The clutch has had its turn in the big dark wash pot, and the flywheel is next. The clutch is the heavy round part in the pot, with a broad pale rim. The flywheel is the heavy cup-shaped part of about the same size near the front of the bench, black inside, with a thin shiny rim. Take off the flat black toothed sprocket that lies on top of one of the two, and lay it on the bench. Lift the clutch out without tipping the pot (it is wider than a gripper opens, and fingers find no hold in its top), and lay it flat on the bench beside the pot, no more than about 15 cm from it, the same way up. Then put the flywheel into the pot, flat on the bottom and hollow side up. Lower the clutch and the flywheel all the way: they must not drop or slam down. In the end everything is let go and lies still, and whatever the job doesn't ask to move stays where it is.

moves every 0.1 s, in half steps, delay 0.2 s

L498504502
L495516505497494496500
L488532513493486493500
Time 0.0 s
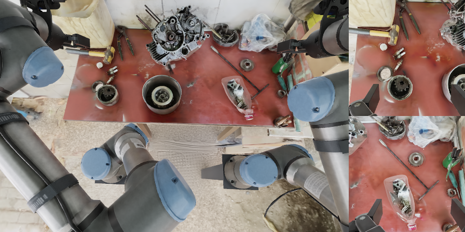C572 R596626348502588548600501495088 L415629357504589546600497495088

L483552518489478488500
L478568523485474487500
L476586523485468485500
L476598525480462483500
L480610524478458484500
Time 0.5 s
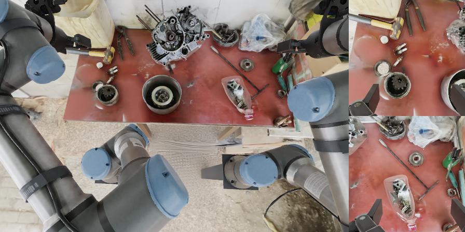C572 R596626348502588548600501495088 L412639360505591541599490510088

L484616522477456484500
L487624517477452486500
L490628512477450488500
L495630507476450491500
L500628502476452492500
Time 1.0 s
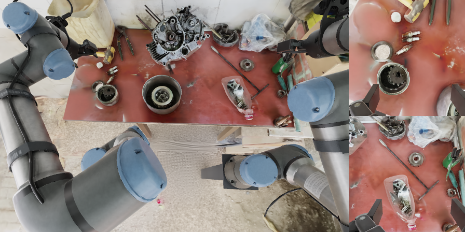C572 R596626348502588548600501495088 L407664365505596526588484545088

L505624495476452494500
L508618490479456498500
L509608486482458500500
L509594484484464501500
L509580482486468501500
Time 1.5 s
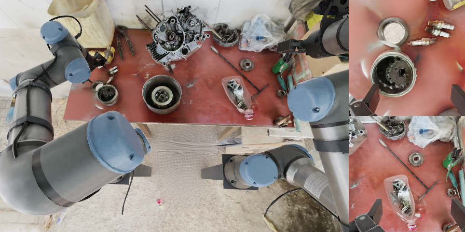C572 R596626348502588548600501495088 L408690365503599511567490574088

L509566484488474502500
L507550486490480502500
L504530491494488501500
L501512496
hold
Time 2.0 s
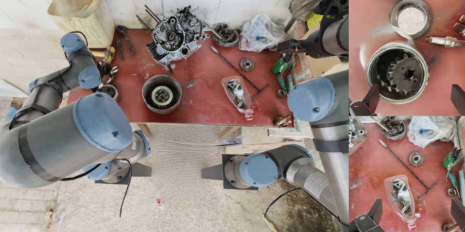C572 R596626348502588548600501495088 L410708361500600501547499589088

hold
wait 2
L498522500500494500500
L496562499500484500500
L495580495500480500500
L497552494500486500500
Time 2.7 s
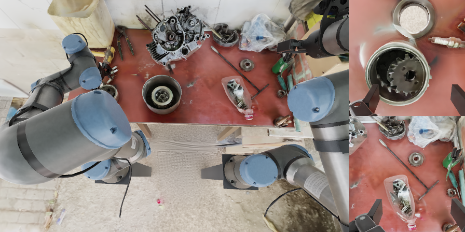C572 R596626348502588548600501495088 L410711361500600500544500590088

L498516498
hold
hold
hold
L500500500500500500460
L500500500500500500460
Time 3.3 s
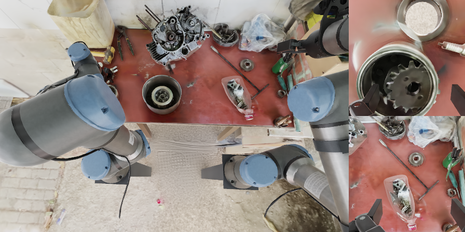C572 R596626348502588548600501495088 L409719360500600500537500593088

L500500500500500500460
L500500500500500500473
L500500500500500500487
L501502496
L500498492
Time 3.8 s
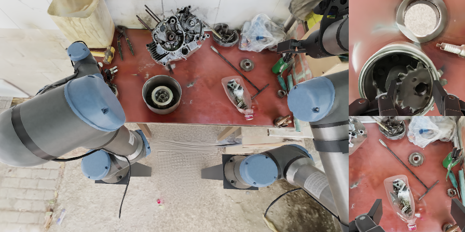C572 R596626348502588548600501495088 L409719360500600501537499593047

L501500496
hold
hold
hold
hold
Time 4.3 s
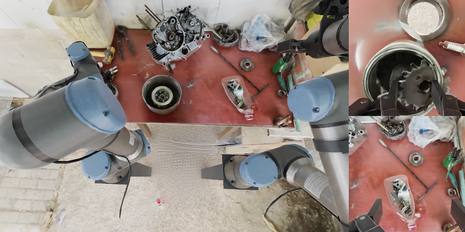C572 R596626348502588548600501495088 L409718359500600500537500593045

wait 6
L500494500
L500486500
L501484504500500500540
L504486507500500500540
L504494507500500500540
L503498506500500500530
L501500506500500500519
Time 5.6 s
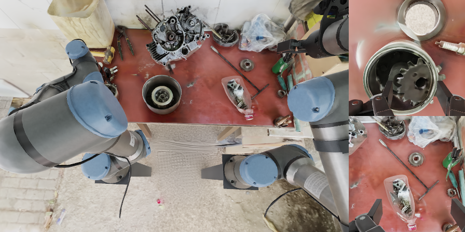C572 R596626348502588548600501495088 L409715360500600500537500593063

L501500506500500500507
L503500506
L503502504
L503502506
L501502504
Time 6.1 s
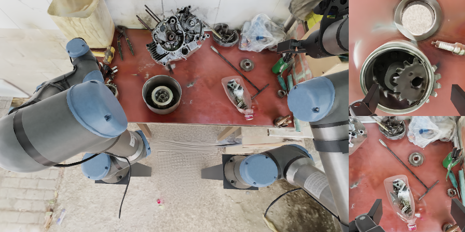C572 R596626348502588548600501495088 L410715361500600501537500593088

L503500506
L503500504
L503502504
hold
hold
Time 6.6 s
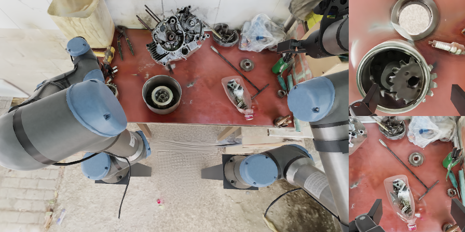C572 R596626348502588548600501495088 L410715363500600501537500593088

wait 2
L500512500493496497500
L502534498484492489500
L503544495481488485500
L501530496488492490500
L500510498
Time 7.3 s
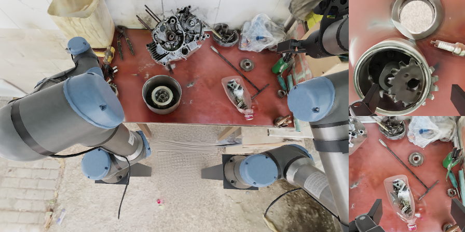C572 R596626348502588548600501495088 L411718363504600495534504594088

hold
hold
hold
L500500498500500500460
L500500498500500500460
L500500498500500500460
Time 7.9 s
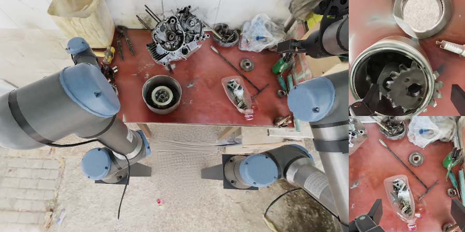C572 R596626348502588548600501495088 L411721362506599492532506595087

L500500500500500500473
L500500500500500500479
L500500500500500500479
L500500500500500500479
hold
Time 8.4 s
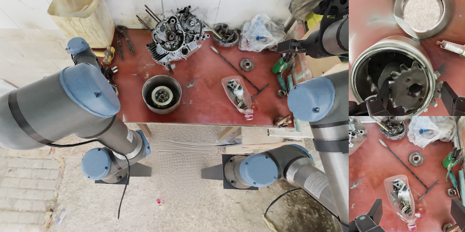C572 R596626348502588548600501495088 L411721362506599491532506595066

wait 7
L503484504505504503490
L505452507514512511490
L506438509519516515490
L505458503514512509490
L500488502505504503490
hold
hold
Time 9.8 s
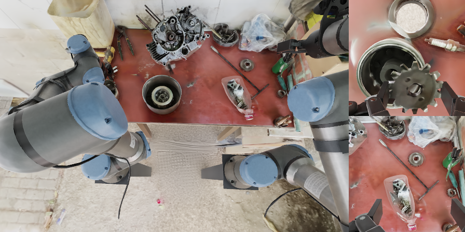C572 R596626348502588548600501495088 L411713363500600500538500592066

hold
hold
L528506519500506500490
L594522555500520500490
L663540580500532500490
L660542568500530500490
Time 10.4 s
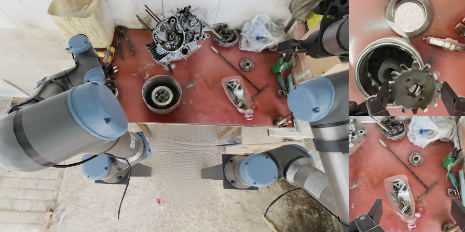C572 R596626348502588548600501495088 L412713364500600500539500592066

L590524531500516500490
L524508508
hold
hold
hold
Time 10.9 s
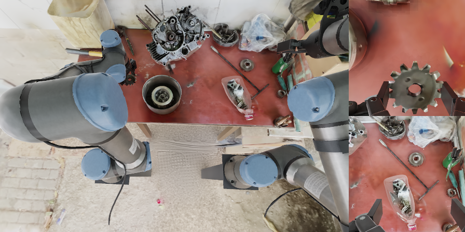C572 R596626348502588548600501495088 L437719375500600500554500584066

hold
L500524500
L500568500
L500588498
L502558498
L500518498
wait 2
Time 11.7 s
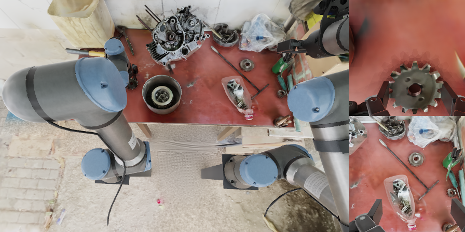C572 R596626348502588548600501495088 L437731375500600500554500584066

hold
L502500500500500500522
L502498500500500500522
L500498500500500500522
L500498500500500500514
hold
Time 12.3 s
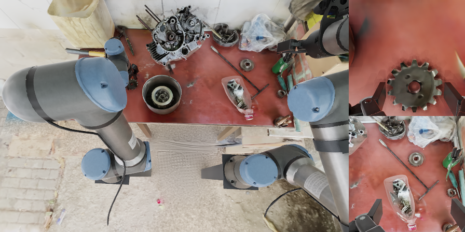C572 R596626348502588548600501495088 L437731375500600500554500584074

hold
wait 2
L500484502
L499448506
L500404508
L499374504
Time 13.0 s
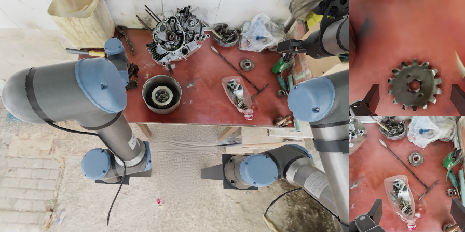C572 R596626348502588548600501495088 L437730375500600500554500584088

L501376496
L501408494
L501456496
L500490500
hold
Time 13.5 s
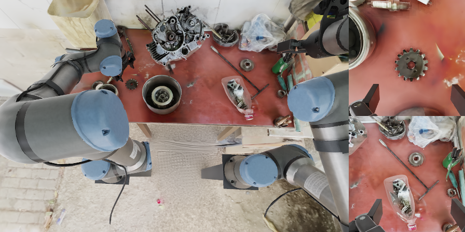C572 R596626348502588548600501495088 L437706375500600500554500584088

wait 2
L541496492500508500500
L628488467500524500500
L703478436500540500500
L688480428500536500500
L599488456498520500500
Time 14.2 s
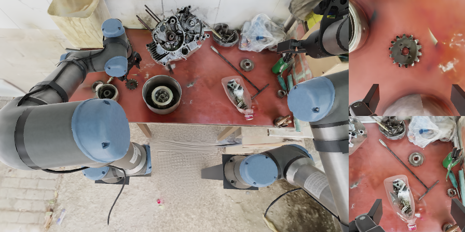C572 R596626348502588548600501495088 L444705374500600501558500582088

L526498485
hold
hold
hold
hold
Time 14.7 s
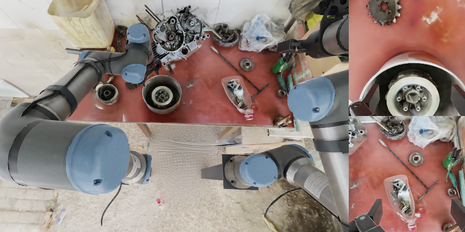C572 R596626348502588548600501495088 L468702365500600500570500571088

R496502503500502502500
R491506506499504504500
R483510509497508507500
R480514512495510507500
R474514515496514509500
R471518518496516511500
R465520519496518513500
R461524522495520515500
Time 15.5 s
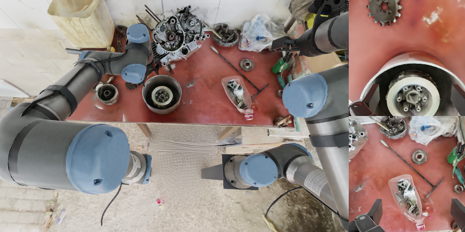C572 R592629350500589546599506488088 L468702365500600500570500571088

R457526521493522516500
R454530523493524516500
R447532523491526516500
R443536523491528518500
R441536520489530518500
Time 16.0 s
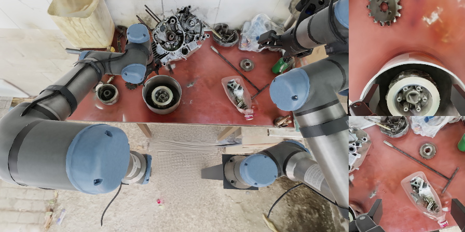C572 R583634355497591542594516470088 L468702365500600500570500571088

R437538521489532518500
R434542519487534519500
R430544518489536518500
R429546514487538517500
R427546512487538517500
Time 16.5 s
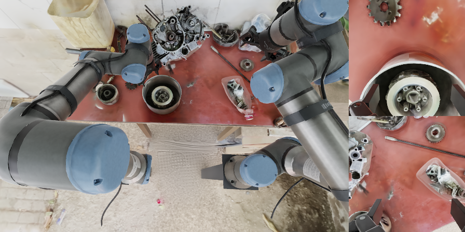C572 R569643360494593535581526447088 L468702365500600500570500571088

R427548510487540515500
R424548507487540515500
R423552503484542513500
R423554501484542513500
R422554497486542513500
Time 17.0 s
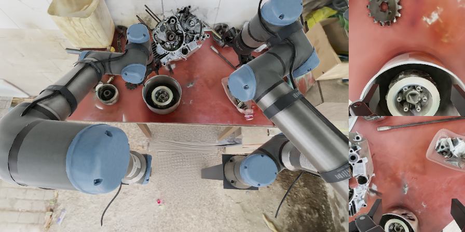C572 R552653362492596528556527422088 L468702365500600500570500571088

R423554493486542511500
R422554489485544509500
R424556486485544507500
R426556484485544507500
R429556481487542507500
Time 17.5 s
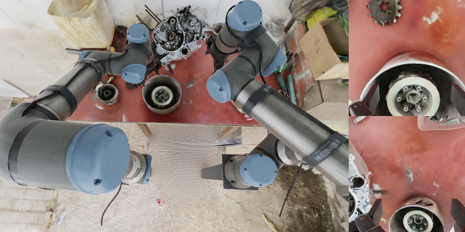C572 R535665361491598520524521405088 L468702365500600500570500571088

R431554479487542505500
R434554476487542505500
R436552476486542503500
R440552473488540502500
R441550471490538500500
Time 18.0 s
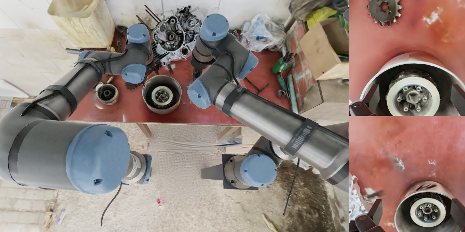C572 R519677357493599512491511401088 L468702365500600500570500571088

R445550470490538500500
R449548469492536500500
R453546470491534498500
R457542470493532497500
R460540471493532497500
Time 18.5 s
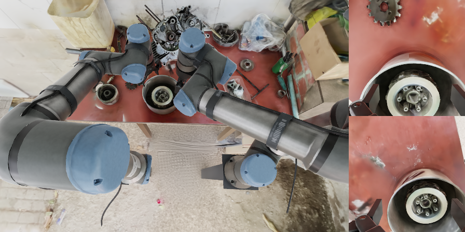C572 R508687351495600506464504407088 L468702365500600500570500571088

R464536472494530499500
R468536474493526497500
R473532475495524497500
R477528476495520497500
R480524480498518498500
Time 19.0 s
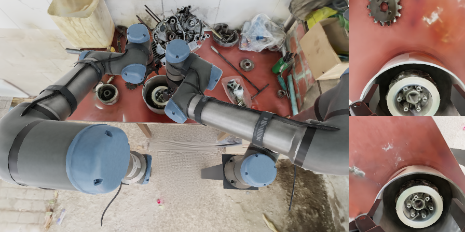C572 R499696345497600502443500418088 L468702365500600500570500571088

R484520483498514498500
R487518486498512498500
R492512489498508498500
R493508493
R495502497
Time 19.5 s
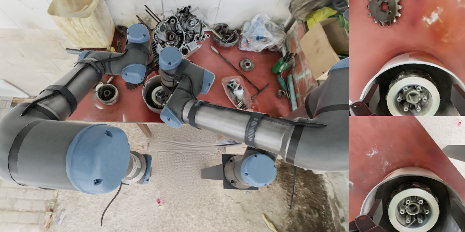C572 R495701340500600500432500427088 L468702365500600500570500571088

hold
hold
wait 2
R502504502500502500460 L506504501500500500460
R507508503500502500460 L510508500500500500460
R506512501500502500460 L511510502502500500460
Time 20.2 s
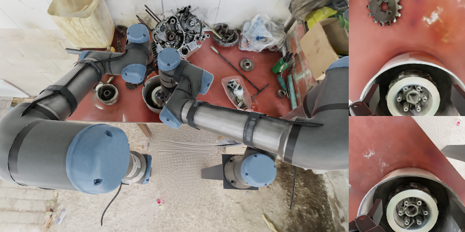C572 R494702340500600500431500428088 L468702365500600500570500571088

R506514501500500500460 L504510501502500500460
R502514500500500498460 L502512500500500500460
R502512500500500498460 L502512500500500500460
R502512500500500500470 L502512500500500500469
R502510500500500500484 L502510500500500500483
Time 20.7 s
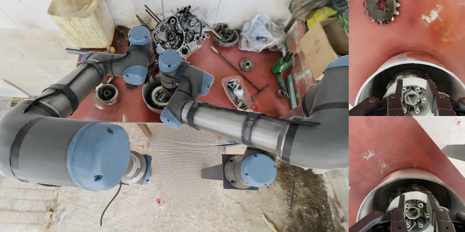C572 R495704340500600500430500428023 L469704365500600500570500571025

R502522500500500500495 L502518500500500500495
R502528502 L502526500
R502534502 L502534500
R502526500 L502526500
R502526500 L502524502
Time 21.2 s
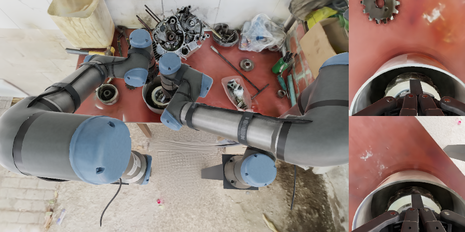C572 R495709340500600500430500428000 L469709365500600500570500572001

R502526500 L502524500
R502528500 L502528500
R502526500 L502524500
R502520500 L502518502
R502518500 L502516500
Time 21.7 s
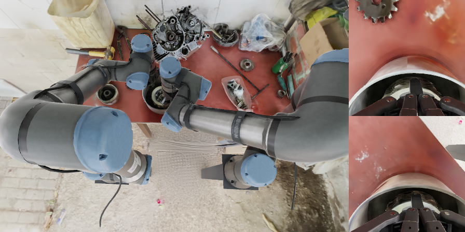C572 R495714340500600500430500428000 L469714365500600500570500572001

R502516500 L502516500
R502518500 L502516500
R502516500 L502514500
R502516500 L502514500
R502514500 L502512500
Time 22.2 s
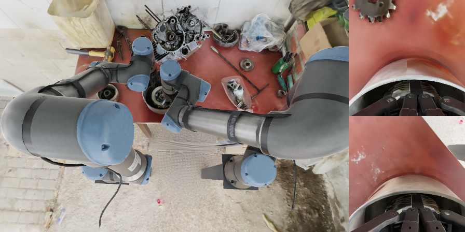C572 R495718340500600500430500428000 L469718365500600500570500572001

R502512500 L502512500
R502510500 L502510500
R502510500 L502508500
R500510502 L502506500
R500508502 L502506500
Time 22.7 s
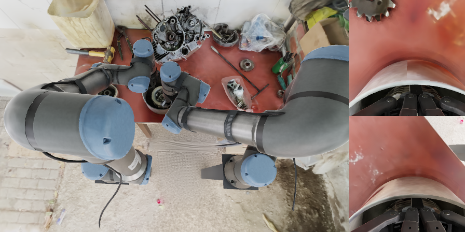C572 R495721340500600500430500428000 L469721365500600500570500572001

R500508502 L502508500
R500506502 L502506500
R500506502 L502504500
R502506502 L502504500
R500506502 L504506499
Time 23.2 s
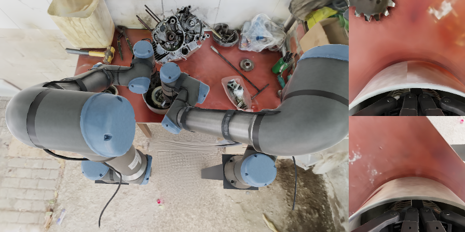C572 R494722340500600500430500428000 L469722365500600500570500572001

R500506502 L504506497
R500504502 L502504500
R498502502 L502502498
R499502504 L504502497500500498500
R499502504 L504500497
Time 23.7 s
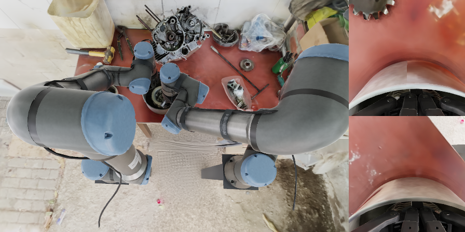C572 R494723340500600500430500428000 L469723365500600500570500572001

R499500504 L504500497
R497496505502500502500 L506500497
R495496505 L505502495
R495496505 L505502495
R495496505 L505502495
R495496505 L505500495
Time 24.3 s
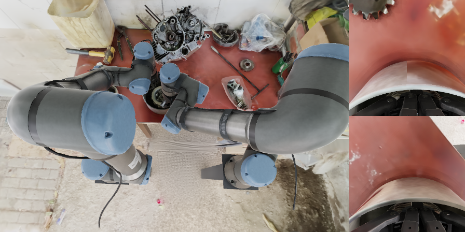C572 R494724340500600500430500428000 L469724365500600500570500572001

R495496505 L505500495
R495496505 L505500495
R495496505 L505500495
R495496505 L505500495
R495496505 L505500495
R495496505 L505500495
R495496505 L505500495
R495496505 L505500495
R495496505 L505500495
R495496505 L505500495
R495496505 L505500495
R495494505 L505500495
R494492503 L504500497
R497492507503494504500 L503498493498496498500
R498492509503490504500 L500498492498492498500
R503494516503478504500 L495498487498478498500
R506494519500470502500 L493498485500470498500
R509494525500462502500 L492498479500462498500
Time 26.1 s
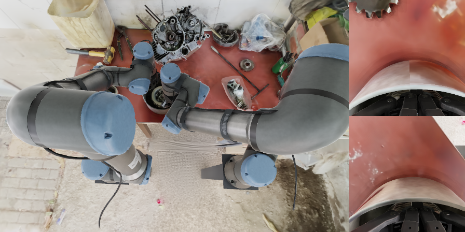C572 R495724341500600500433500425000 L469724364500600500567500574001

R507494523500460502500 L492498479500462498500
R507496525502460502500 L494498479500460498500
R505496526502460502500 L496498478500460498500
R503496526502460502500 L498498478500460500500
R501496526500460502500 L498498478500460500500
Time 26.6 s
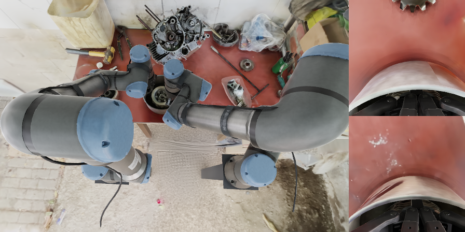C572 R498723345500600500458500409000 L466723360500600499543500590001

R499496527500460502500 L500498478502460500500
R499496527500460502500 L501498475502460498500
R498496521500466502500 L502498479502466498500
R496496519500472502500 L503498485500472498500
R496498511500486502500 L505498493500486498500
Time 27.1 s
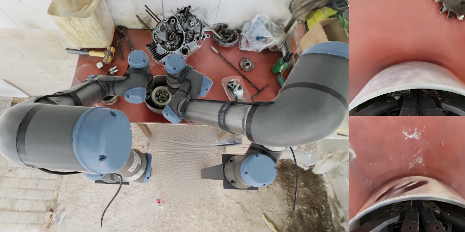C572 R499723350500600500485500401000 L465723355500600500515500599001

R495498505500494502500 L504498497
R498500500 L504500499
R500502500 L502500500
R504502499500500498500 L500500498
R506500499 L496498499500500502500
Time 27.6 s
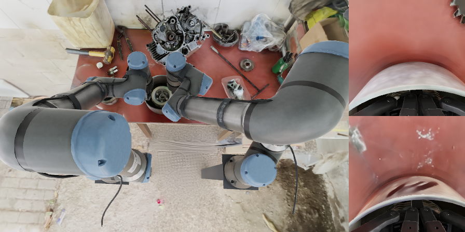C572 R499723352499600500497500400000 L465723353500600500503500600001

R506488499 L496486501
R504476499 L496474503
R502472502 L500470502
R501474494500512500500 L502472508502512500500
R499474486500524500500 L501474516500524500500
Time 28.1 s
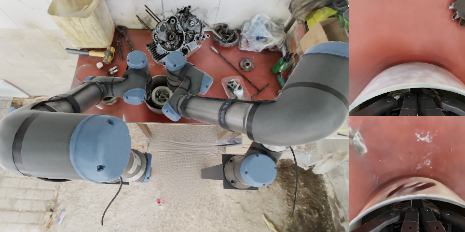C572 R500722352500600500497500400000 L464722353500600500503500600001

R498474482500530500500 L502474520500530500500
R498476482500528500500 L504474520500530500500
R497476482500530500500 L504474520502530500500
R496476480500528500500 L506474519502528500500
R496476480500530500500 L506474519500528500500
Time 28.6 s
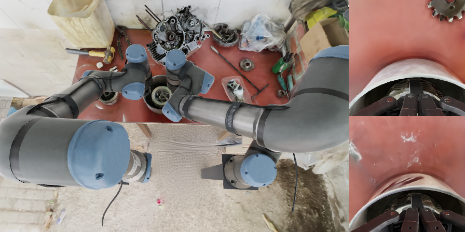C572 R500716349500600500479500402000 L464716356500600500521500598001

R496476480500530500500 L508474519500530500500
R495476483500530500500 L508474519500530500500
R493476483500528500500 L509476517500530500500
R491474483500530500500 L510474518500530500500
R491476483500528500500 L509476517500530500500
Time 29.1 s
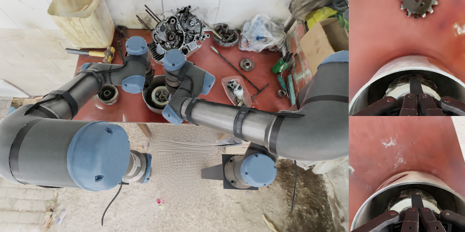C572 R498710345500600500457500410000 L466711360500600500543500590001

R491476485500530500500 L511476516500530500500
R489474486500530500500 L513474516500530500500
R489474486500530500500 L513474516500530500500
R487474486500528500500 L511474514500530500500
R487476486500530500500 L513476514500532500500
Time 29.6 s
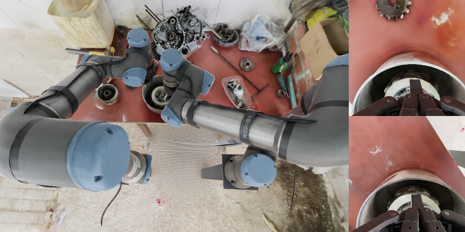C572 R496705341500600500437500422000 L468705364500600500563500578001

R487474486500530500500 L513476514502530500500
R492484491500518500500 L510486508502516500500
R497492496 L505492503
L502496502
hold
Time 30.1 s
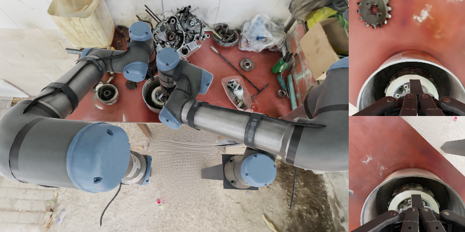C572 R494701339500600500423500436000 L470701366500600500576500564001

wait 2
R503510504500492500500 L498508498500494500500
R505522507500486500500 L495520495500488500500
R508532509500484500500 L493530493500484500500
R507534505500492500500 L493534495500490500500
R504534501 L496534499
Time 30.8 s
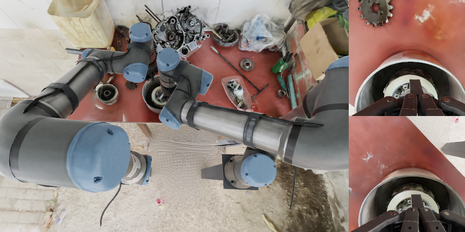C572 R494702339500600500426500432000 L470702366500600501574500567001

R502534502 L498536498
R502534502 L500534498
R502534502 L500536498
R502534500 L498534500
R502532500 L498532500
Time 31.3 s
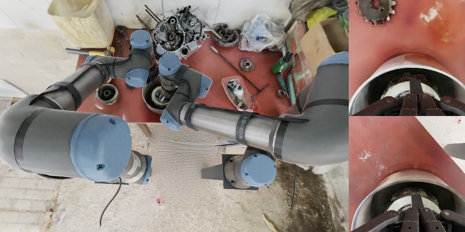C572 R494710340500600500429500430000 L469710366500600501571500570001

R502530500 L500528498
R502524500 L500524498
R502522500 L500522498
R502520500 L500522500
R502522500 L500522498
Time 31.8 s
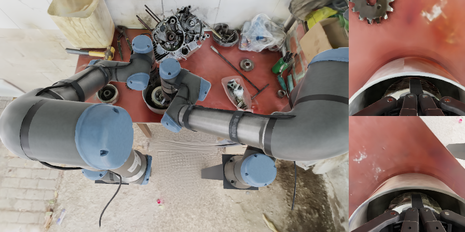C572 R494715340500600500429500430000 L469715366500600501571500570001

R502518500 L500520498
R502518500 L500516498
R502514500 L500516500
R500514502 L500514498
R500512502 L500514498
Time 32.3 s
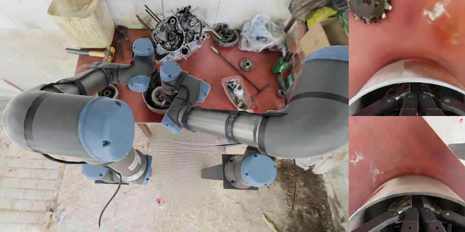C572 R495719340500600500429500430000 L469719366500600501571500570001

R502512500 L500512498
R502510500 L500510498
R502510500 L500510498
R500510502 L500508498
R502510502 L500510498
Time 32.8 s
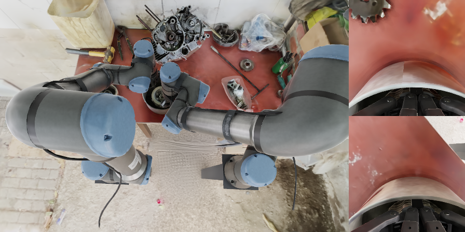C572 R494722340500600500429500430000 L469722366500600501571500570001

R502508500 L502508498
R502506500 L502508498
R500506502 L502506498
R500508502 L502506498
R500508502 L501508496
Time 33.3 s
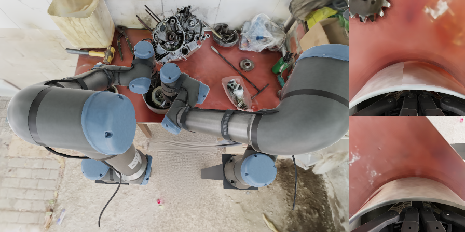C572 R494723340500600500429500430000 L470723365500600501571500570001

R500506502 L501506496
R500504502 L501506496
R499504504 L503504495498500498500
R499502504 L503504495
R499502504 L503504495
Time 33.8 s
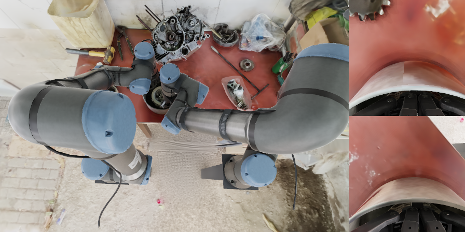C572 R494724340500600500429500430000 L470724365500600501571500570001

R497498505502500502500 L503506495
R497498505 L503506493
R495496505 L505506493
R495496505 L505504493
R495496505 L505504493
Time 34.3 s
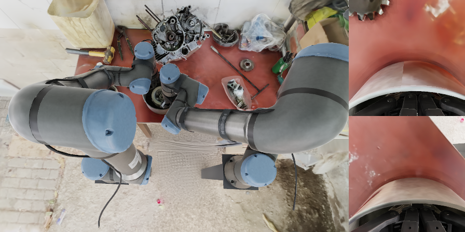C572 R494725340500600500429500430000 L470724365500600501571499570001

R495496505 L503504493
R495496505 L502504491
R495496505 L502504491
R495496505 L505504493
R495496505 L505504493
R495496505 L505504493
R495496505 L503504493
R495496505 L503504493
R495496505 L505504493
R495496505 L505504493
R495496505 L505504493
R495496505 L503504493
R495494505503500504500 L503504493
R493494507 L505504493496502499500
R491492508503500506500 L505504493
R491490508505500505500 L505500493495502497500
R491486508505500507500 L505498493495500495500
R491480508505500505500 L505492493495500495500
R491478508505500505500 L507490493495500495500
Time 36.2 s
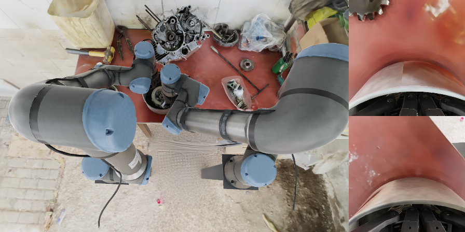C572 R494724340499600501429500430000 L470724365500600499572500570001

R491470506505504503500 L509480494497504496500
R489464504503508504500 L509474496498508498500
R489464504502510502500 L509472496498510498500
R486464503503510504500 L509474496498512498500
R488462502503510504500 L509472496498512498500
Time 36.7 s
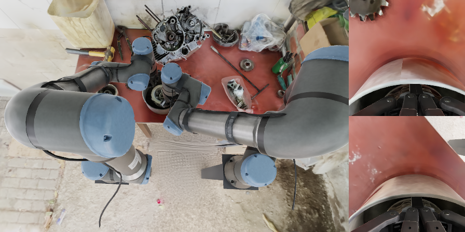C572 R494720340498600502427500431000 L470720366502600498573500568001

R489462504503510504500 L510474498500510498500
R489462504502510502500 L510472498498510498500
R488464502502510502500 L509472496498510498500
R489464504502510502500 L511472496498512498500
R491476504502506502500 L509484494500506500500
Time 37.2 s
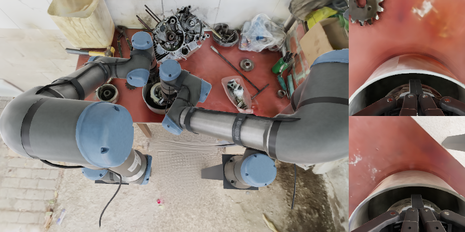C572 R493713339498600502422500437000 L471713366502600498578500562001

R491486506 L507496495
R493492507 L505502493
R493492507 L505504493
R493492507 L505504493
R493492507 L505504493
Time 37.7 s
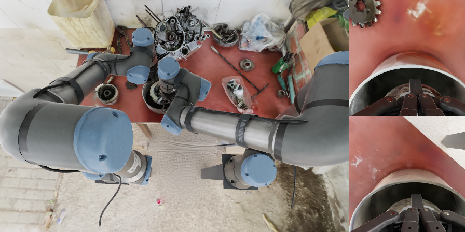C572 R492710339498600502420500440000 L472710367502600498580500560001

R493492507 L505504493
R493492507 L505504493
R493494507 L505504493
R493494507 L505504493
R493494507 L505504493
R493494507 L505504493
R493494507 L505504493
R495486507 L505496493
R495480507 L505490493
R498468509 L507478495
R498464509 L509472496
R500464510 L511472496
R502466510502502502500 L514474497498502498500
R507466513 L516476499
R507468513 L518476500
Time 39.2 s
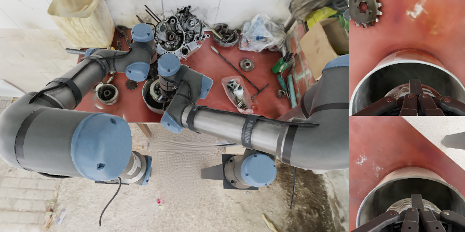C572 R493705339498600502420500440000 L473705367502600498580500560001

R511472514503504504500 L523480502500504498500
R515476515 L527482503
R517476515 L529484502
R520482517502504502500 L531490502496504499500
R522486516 L533496504496506499500
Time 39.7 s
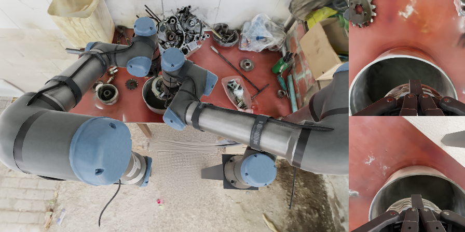C572 R496699340497600503419500441000 L476699369502600498581499558001

R522490516 L536498505498506498500
R523492516502504502500 L535502503
R523494516 L536502505498504498500
R524494518502506502500 L536504505
R524496518 L536504505
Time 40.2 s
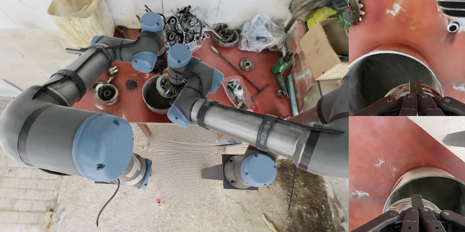C572 R501698342498600503418500443000 L482698371502600498583500556001

R522496518502504502500 L536504505498504500500
R522496518502504502500 L536504505
R522494518 L535504503498506498500
R524494518502504502500 L533504504
R523494516 L535504503498506498500
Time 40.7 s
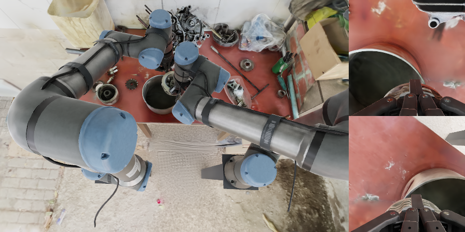C572 R507698345498600503416500446000 L488698374501600498584500554001

R522494516502504502500 L535504503
R524496518502504502500 L535504503
R522496518 L535504503498504498500
R524496518502504502500 L535504503
R522494518502504502500 L535504503498506498500
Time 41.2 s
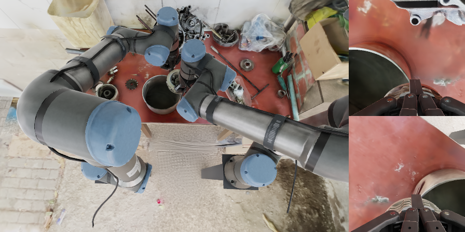C572 R513698347498600503415500448000 L496698377502600498586499552001

R522494518 L535504503
R522494516502504502500 L535504503496506501500
R523494516 L535504503
R524494518502506502500 L535504503
R524496518 L535504501498504498500
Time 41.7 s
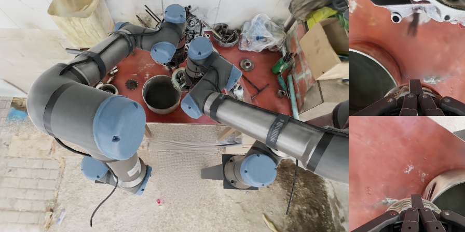C572 R519698350498600503413500450000 L502697380502600498587500549001

R522496518 L535504503
R522494518502504502500 L535504501498506498500
R522496518 L535506503
R524498518502506502500 L537508501498506498500
R522500516 L535510501
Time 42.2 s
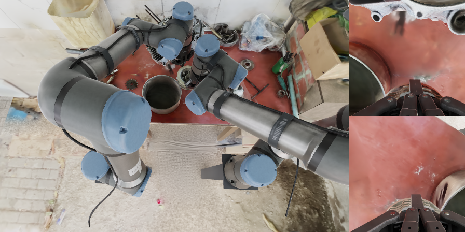C572 R525698352498600503412500453000 L509697383502600498588500547001

R520506517 L533516502
R518512517502502502500 L531522500498504500500
R515516515 L529524500
R511518514 L522528498
R507522513502502502500 L520532496
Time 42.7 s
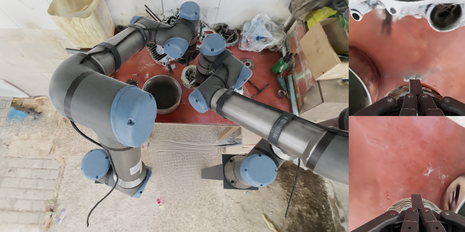C572 R530700354498600503411500455000 L515700385501600498590500544001

R505522513 L517532495
R502524510 L513534493496502499500
R500526510 L511534492
R500526508 L510534490
R498524511 L508534490
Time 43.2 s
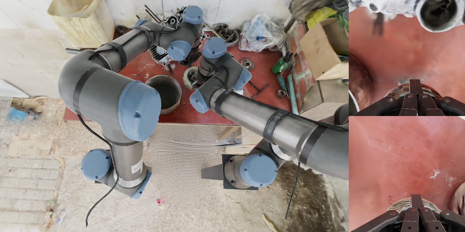C572 R532706355498600502410500456000 L517706387501600498590500544001

R498526509 L506536489
R498524509 L506536489
R496524509 L506534489
R496520509 L506532491
R496522509 L506532489
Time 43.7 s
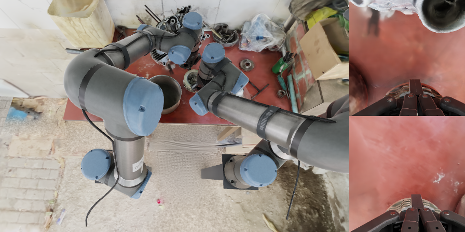C572 R532713355498600502410500456000 L518712387501600498590500543001

R496514509 L506526489
R496514509 L506524489
R496512509 L506524489
R496514509 L506524489
R496510509 L506522489
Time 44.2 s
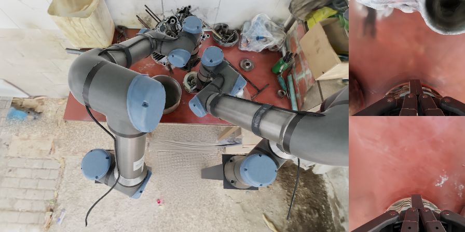C572 R532717355498600502410500456000 L518717387501600498590500543001

R496510509 L506520489
R496506509 L506518489
R496506509 L506518489
R496504509 L506516489
R496506509 L506516489
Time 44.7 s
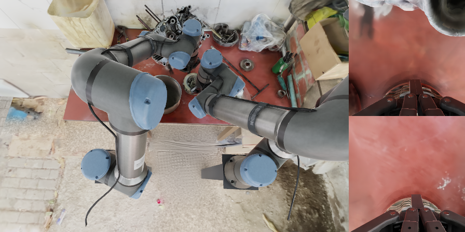C572 R532721355498600502410500456000 L518720387501600498590500543001

R496504509 L506514489
R498502509 L506512489
R497502507 L504512489
R497502507 L504512489
R497502507 L504510489
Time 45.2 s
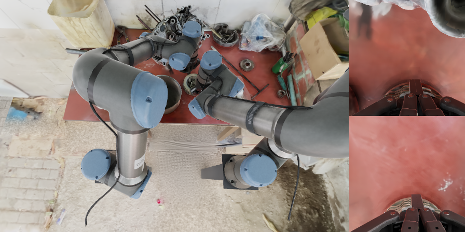C572 R532722355498600502410500456000 L518722387501600498590500543001

R497500507 L504510491
R497500507 L504510491
R497502507 L502510491
R497502507 L502508491
R499502504 L502508491
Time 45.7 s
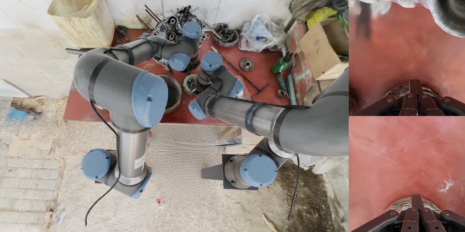C572 R532724355498600502410499456000 L518723387501600497590500543001

R499500504 L501508494
R499502504502502500500 L501508494
L501508494
R500502502 L501508494
R500502502 L499508496500500500500
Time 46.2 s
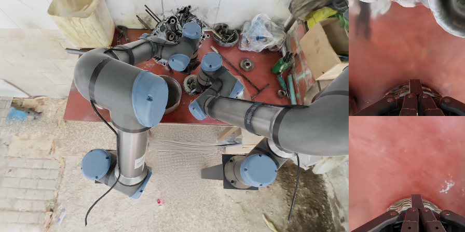C572 R533724355498600503410499456000 L518724387502600497590500543001

R502502502 L499508496
R500502502 L499506496
L499504496
L499504496
L499504496
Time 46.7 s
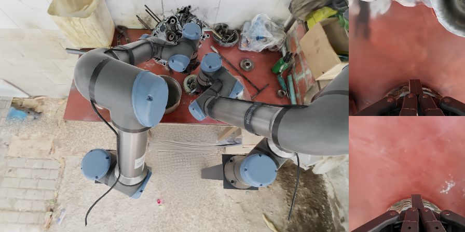C572 R533725355498600503410500457000 L518724387502600498590499543001

L499504496
L499504496
L499504496
L499504496
L499504496
L499504496
L499504496
L499504496
L499504496
R503498495495500497500 L496502503502500502500
R506496491491500496500 L494500509505500505500
R506486489493500497500 L494486511505500505540
R505476493 L496474509502500502540
R503466495 L497466505500500500540
R504476497 L497474507502500500540
R500476500 L497474507502500500531
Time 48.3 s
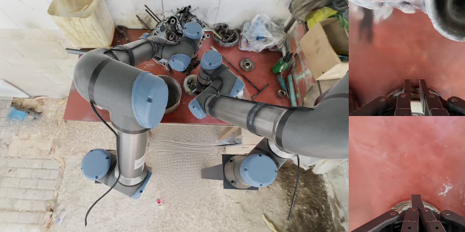C572 R533722353500600500410500456000 L517722388500600499590501543020

R500474500 L497472505502500500519
R500466500 L497464505500500500508
R502466498 L497464505
R500476498 L497474505
R503478495 L496476501
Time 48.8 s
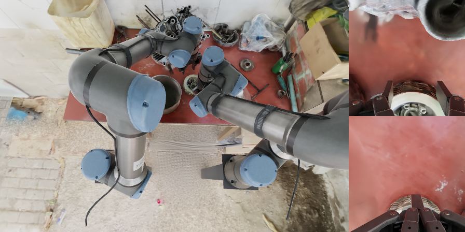C572 R534716353500600500410500456000 L517717388500600500590500543057

R507476493 L494474499502496500500
R512470489 L491468498
R512470489 L489468498502494500500
R512470489 L489472496500494500500
R510470490 L489470496500494500500
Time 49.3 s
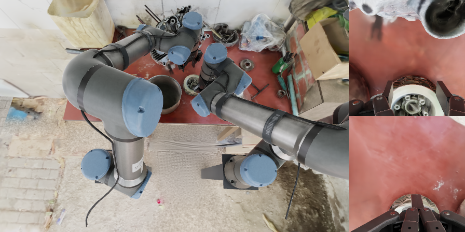C572 R535710351500600500410500456000 L516710388500600500590500544057

R511472492 L491472498500494500500
R513474491 L489472498
R516476489 L487476496500494500500
R518474486 L485476495502494500500
R520476486 L484476493500492500500
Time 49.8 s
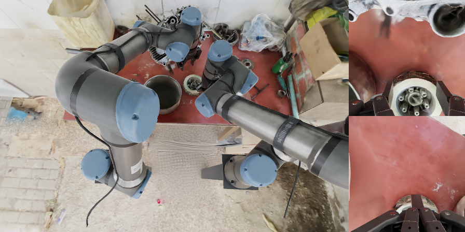C572 R537704349500600500410500456000 L514704386500600500588500548057

R520476486 L484476493500494500500
R520478486 L482476493500494500500
R519476484 L485476495502494500500
R519478484 L482476493502494500500
R514486489 L489484496
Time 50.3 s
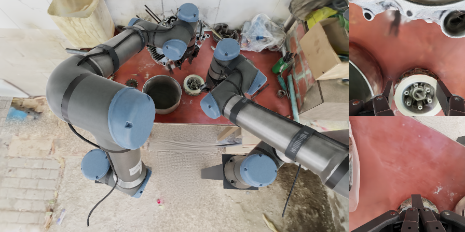C572 R541698346500600500410500456000 L511699385500600500586500552057

R507496496 L492492500
hold
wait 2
L484500503
L447502510
L394506519500498500500
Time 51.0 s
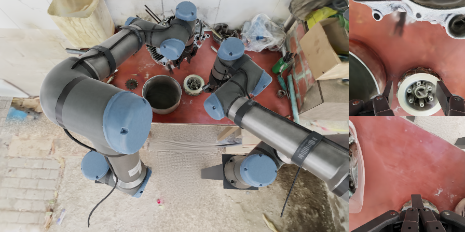C572 R543695344500600500410500456000 L509697384500600500584500554057

L341510521
L301514513500494500500
L273516496
L258520474500494500500
L258526450500496500500
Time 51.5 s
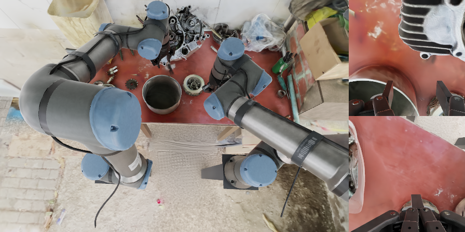C572 R543696344500600500410500457000 L479699387500600500583500555057

L272530429500494500500
L293532412502494500500
L322532403
L354532402500496500500
L388528410500496500500
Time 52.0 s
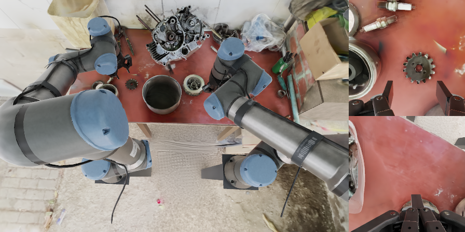C572 R543696344500600500410500457000 L428706372500600500581500559057

L423522428
L454514454
L482506481
L495502497
hold
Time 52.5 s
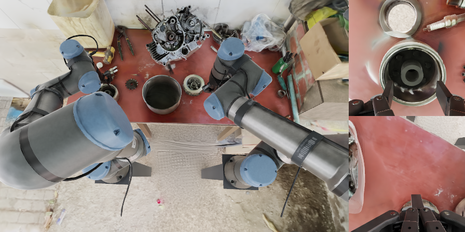C572 R543696344500600500410500457000 L407711356500600500580500561057

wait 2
L500512502
L500522502
L500530500
L502526500
L502524500
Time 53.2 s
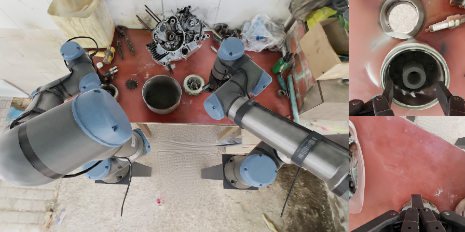C572 R543696344500600500410500457000 L407713356500600500580500561057

L500520500
L500516500
L500516500
L502516500
L502516500
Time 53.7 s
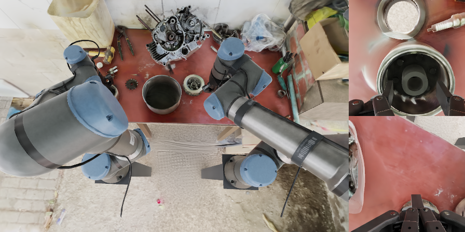C572 R543696344500600500410500457000 L407717356500600500580500561057

L500512500
L500512500
L500512500
L502510500
L502510500
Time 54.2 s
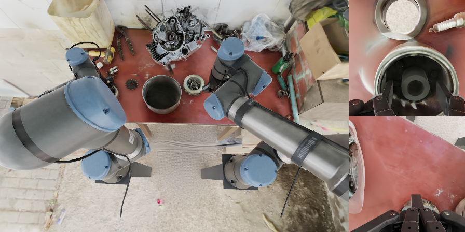C572 R543696344500600500410500457000 L407721356500600500580500561057

L502508500
L500508500
L500506500
L500506500
L500506500
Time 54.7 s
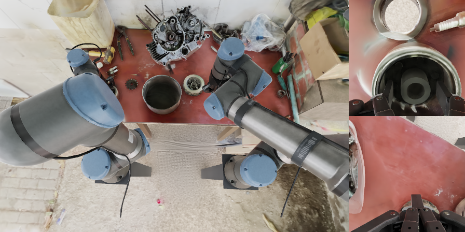C572 R543696344500600500410500457000 L407722356500600500580500561057

L500506500
L500508500
L500508500
L502508500
L502506500
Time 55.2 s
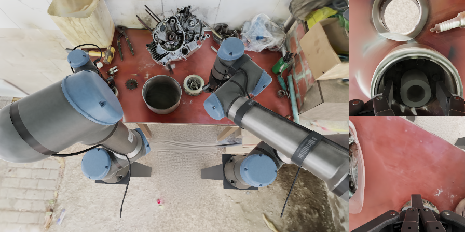C572 R543696344500600500410500457000 L407724356500600500580500561057

L502506500
L500506500
L500504500
hold
hold
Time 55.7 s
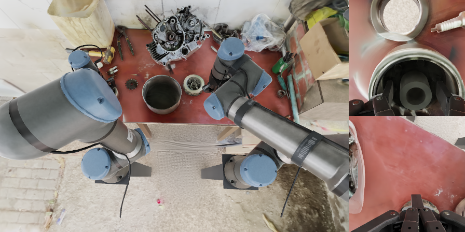C572 R543696344500600500410500457000 L407725356500600500580500561057

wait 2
L500500500500500500460
L500500500500500500460
L500500500500500500460
L500500500500500500460
L500500498500500500462
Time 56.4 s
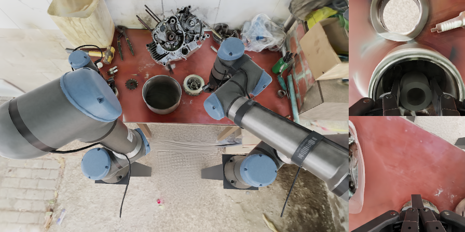C572 R543696344500600500410500457000 L407725356500600500580500561040

L500500498500500500462
L500500500500500500462
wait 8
L502486502
L511446506
L524396509
L534358508
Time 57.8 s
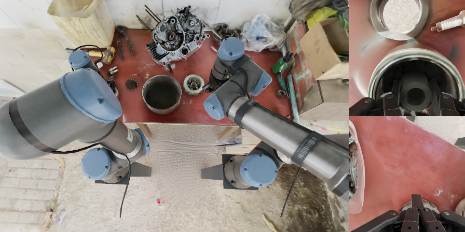C572 R543696344500600500410500457000 L408724356501600500580500561039

L538360497
L529396492
L516448497
L502484502
L499496504
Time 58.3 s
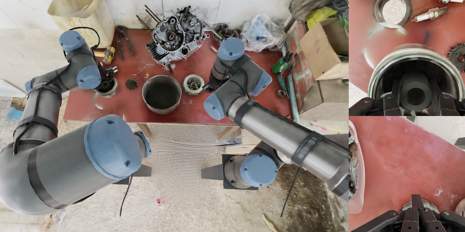C572 R543696344500600500410500457000 L414700356500600500580500561039

L498496502
L498498502
L498498502
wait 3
L509498504
L537498511
L577498519
L619502524
L649502522
L672502513
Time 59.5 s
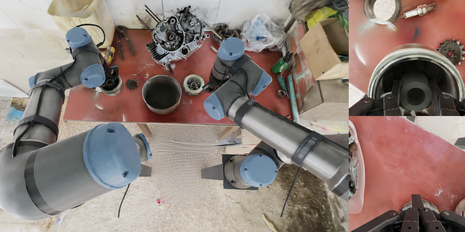C572 R543696344500600500410500457000 L423698358500600500580500561039

L683502499
L686502484
L675504470
L652504464
L619504464
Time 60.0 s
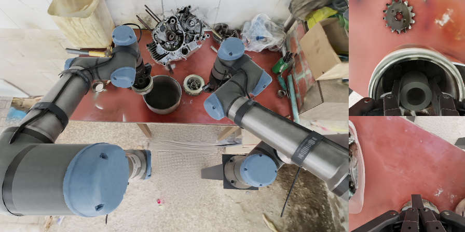C572 R543696344500600500410500457000 L462698358500600500580500561039

L577502475
L534502487
L507502496
hold
hold
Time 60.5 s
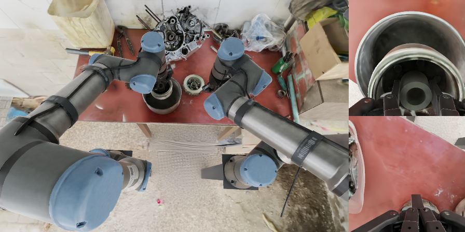C572 R543696344500600500410500457000 L482698353500600500580500561039

hold
L500528502
L499586506
L498636502
L495626497
L497568494
L497518496
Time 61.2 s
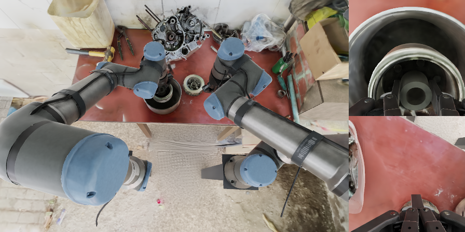C572 R543696344500600500410500457000 L482714354500600500580500561039

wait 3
L500506498
L500510498
L500512500
L500510500
L500510500
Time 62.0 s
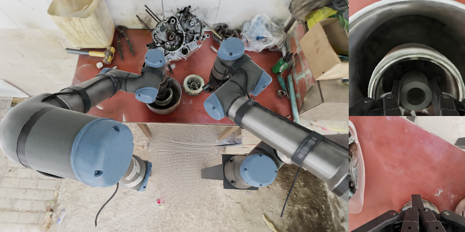C572 R543696344500600500410500457000 L481720353500600500580500561039

L500510500
L500508500
L500508500
L500508500
L500508498
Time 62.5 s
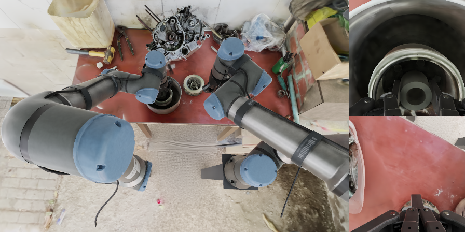C572 R543696344500600500410500457000 L481722353500600500580500561039

L500506500
L500506498
L500506500
L500506500
L500508500
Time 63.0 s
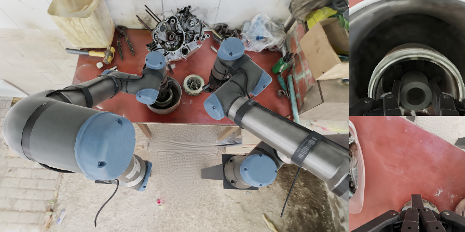C572 R543696344500600500410500457000 L481723353500600500580500561039

L500508500
L500508500
L500506500
hold
hold
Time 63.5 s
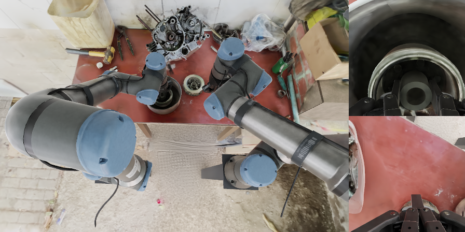C572 R543696344500600500410500457000 L481724353500600500580500561039

hold
hold
L500500500500500500520
L500500500500500500520
L500498500500500500520
L500498500500500500513
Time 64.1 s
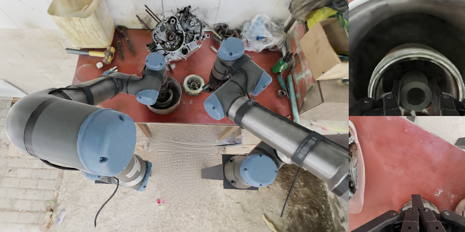C572 R543696344500600500410500457000 L481724353500600500580500561042

hold
hold
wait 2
L500490502
L502462508
L503422516
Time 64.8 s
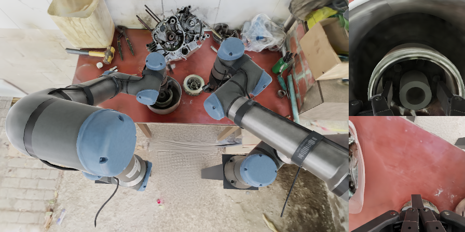C572 R543696344500600500410500457000 L482724353500600500580500561058

L503386518
L502364510
L500354498
L498360490
L497382484
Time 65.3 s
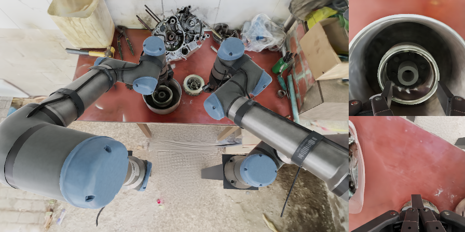C572 R543696344500600500410500457000 L482703356500600500580500561059

L497424486
L498466492
L500492498
hold
hold
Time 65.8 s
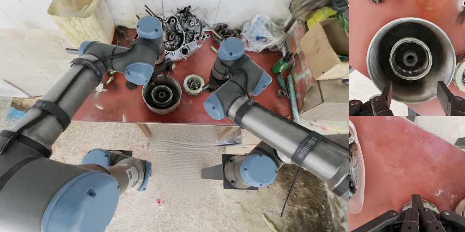C572 R543696344500600500410500457000 L482683353500600500580500561059

hold
hold
hold
hold
hold
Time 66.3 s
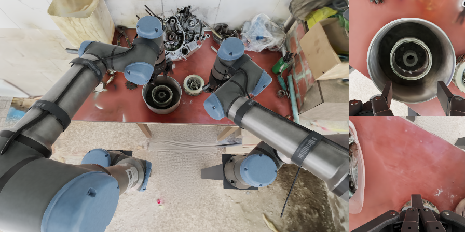C572 R543696344500600500410500457000 L481683353500600500580500561059

hold
hold
hold
hold
hold
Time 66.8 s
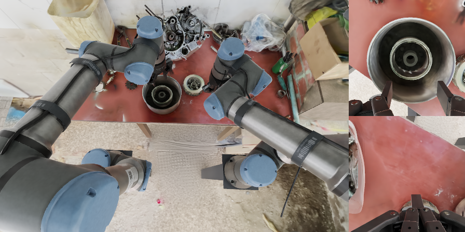C572 R543696344500600500410500457000 L482683353500600500580500561059

hold
hold
hold
hold
hold
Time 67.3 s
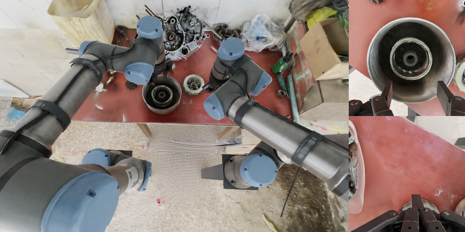C572 R543696344500600500410500457000 L482683353500600500580500561059

done
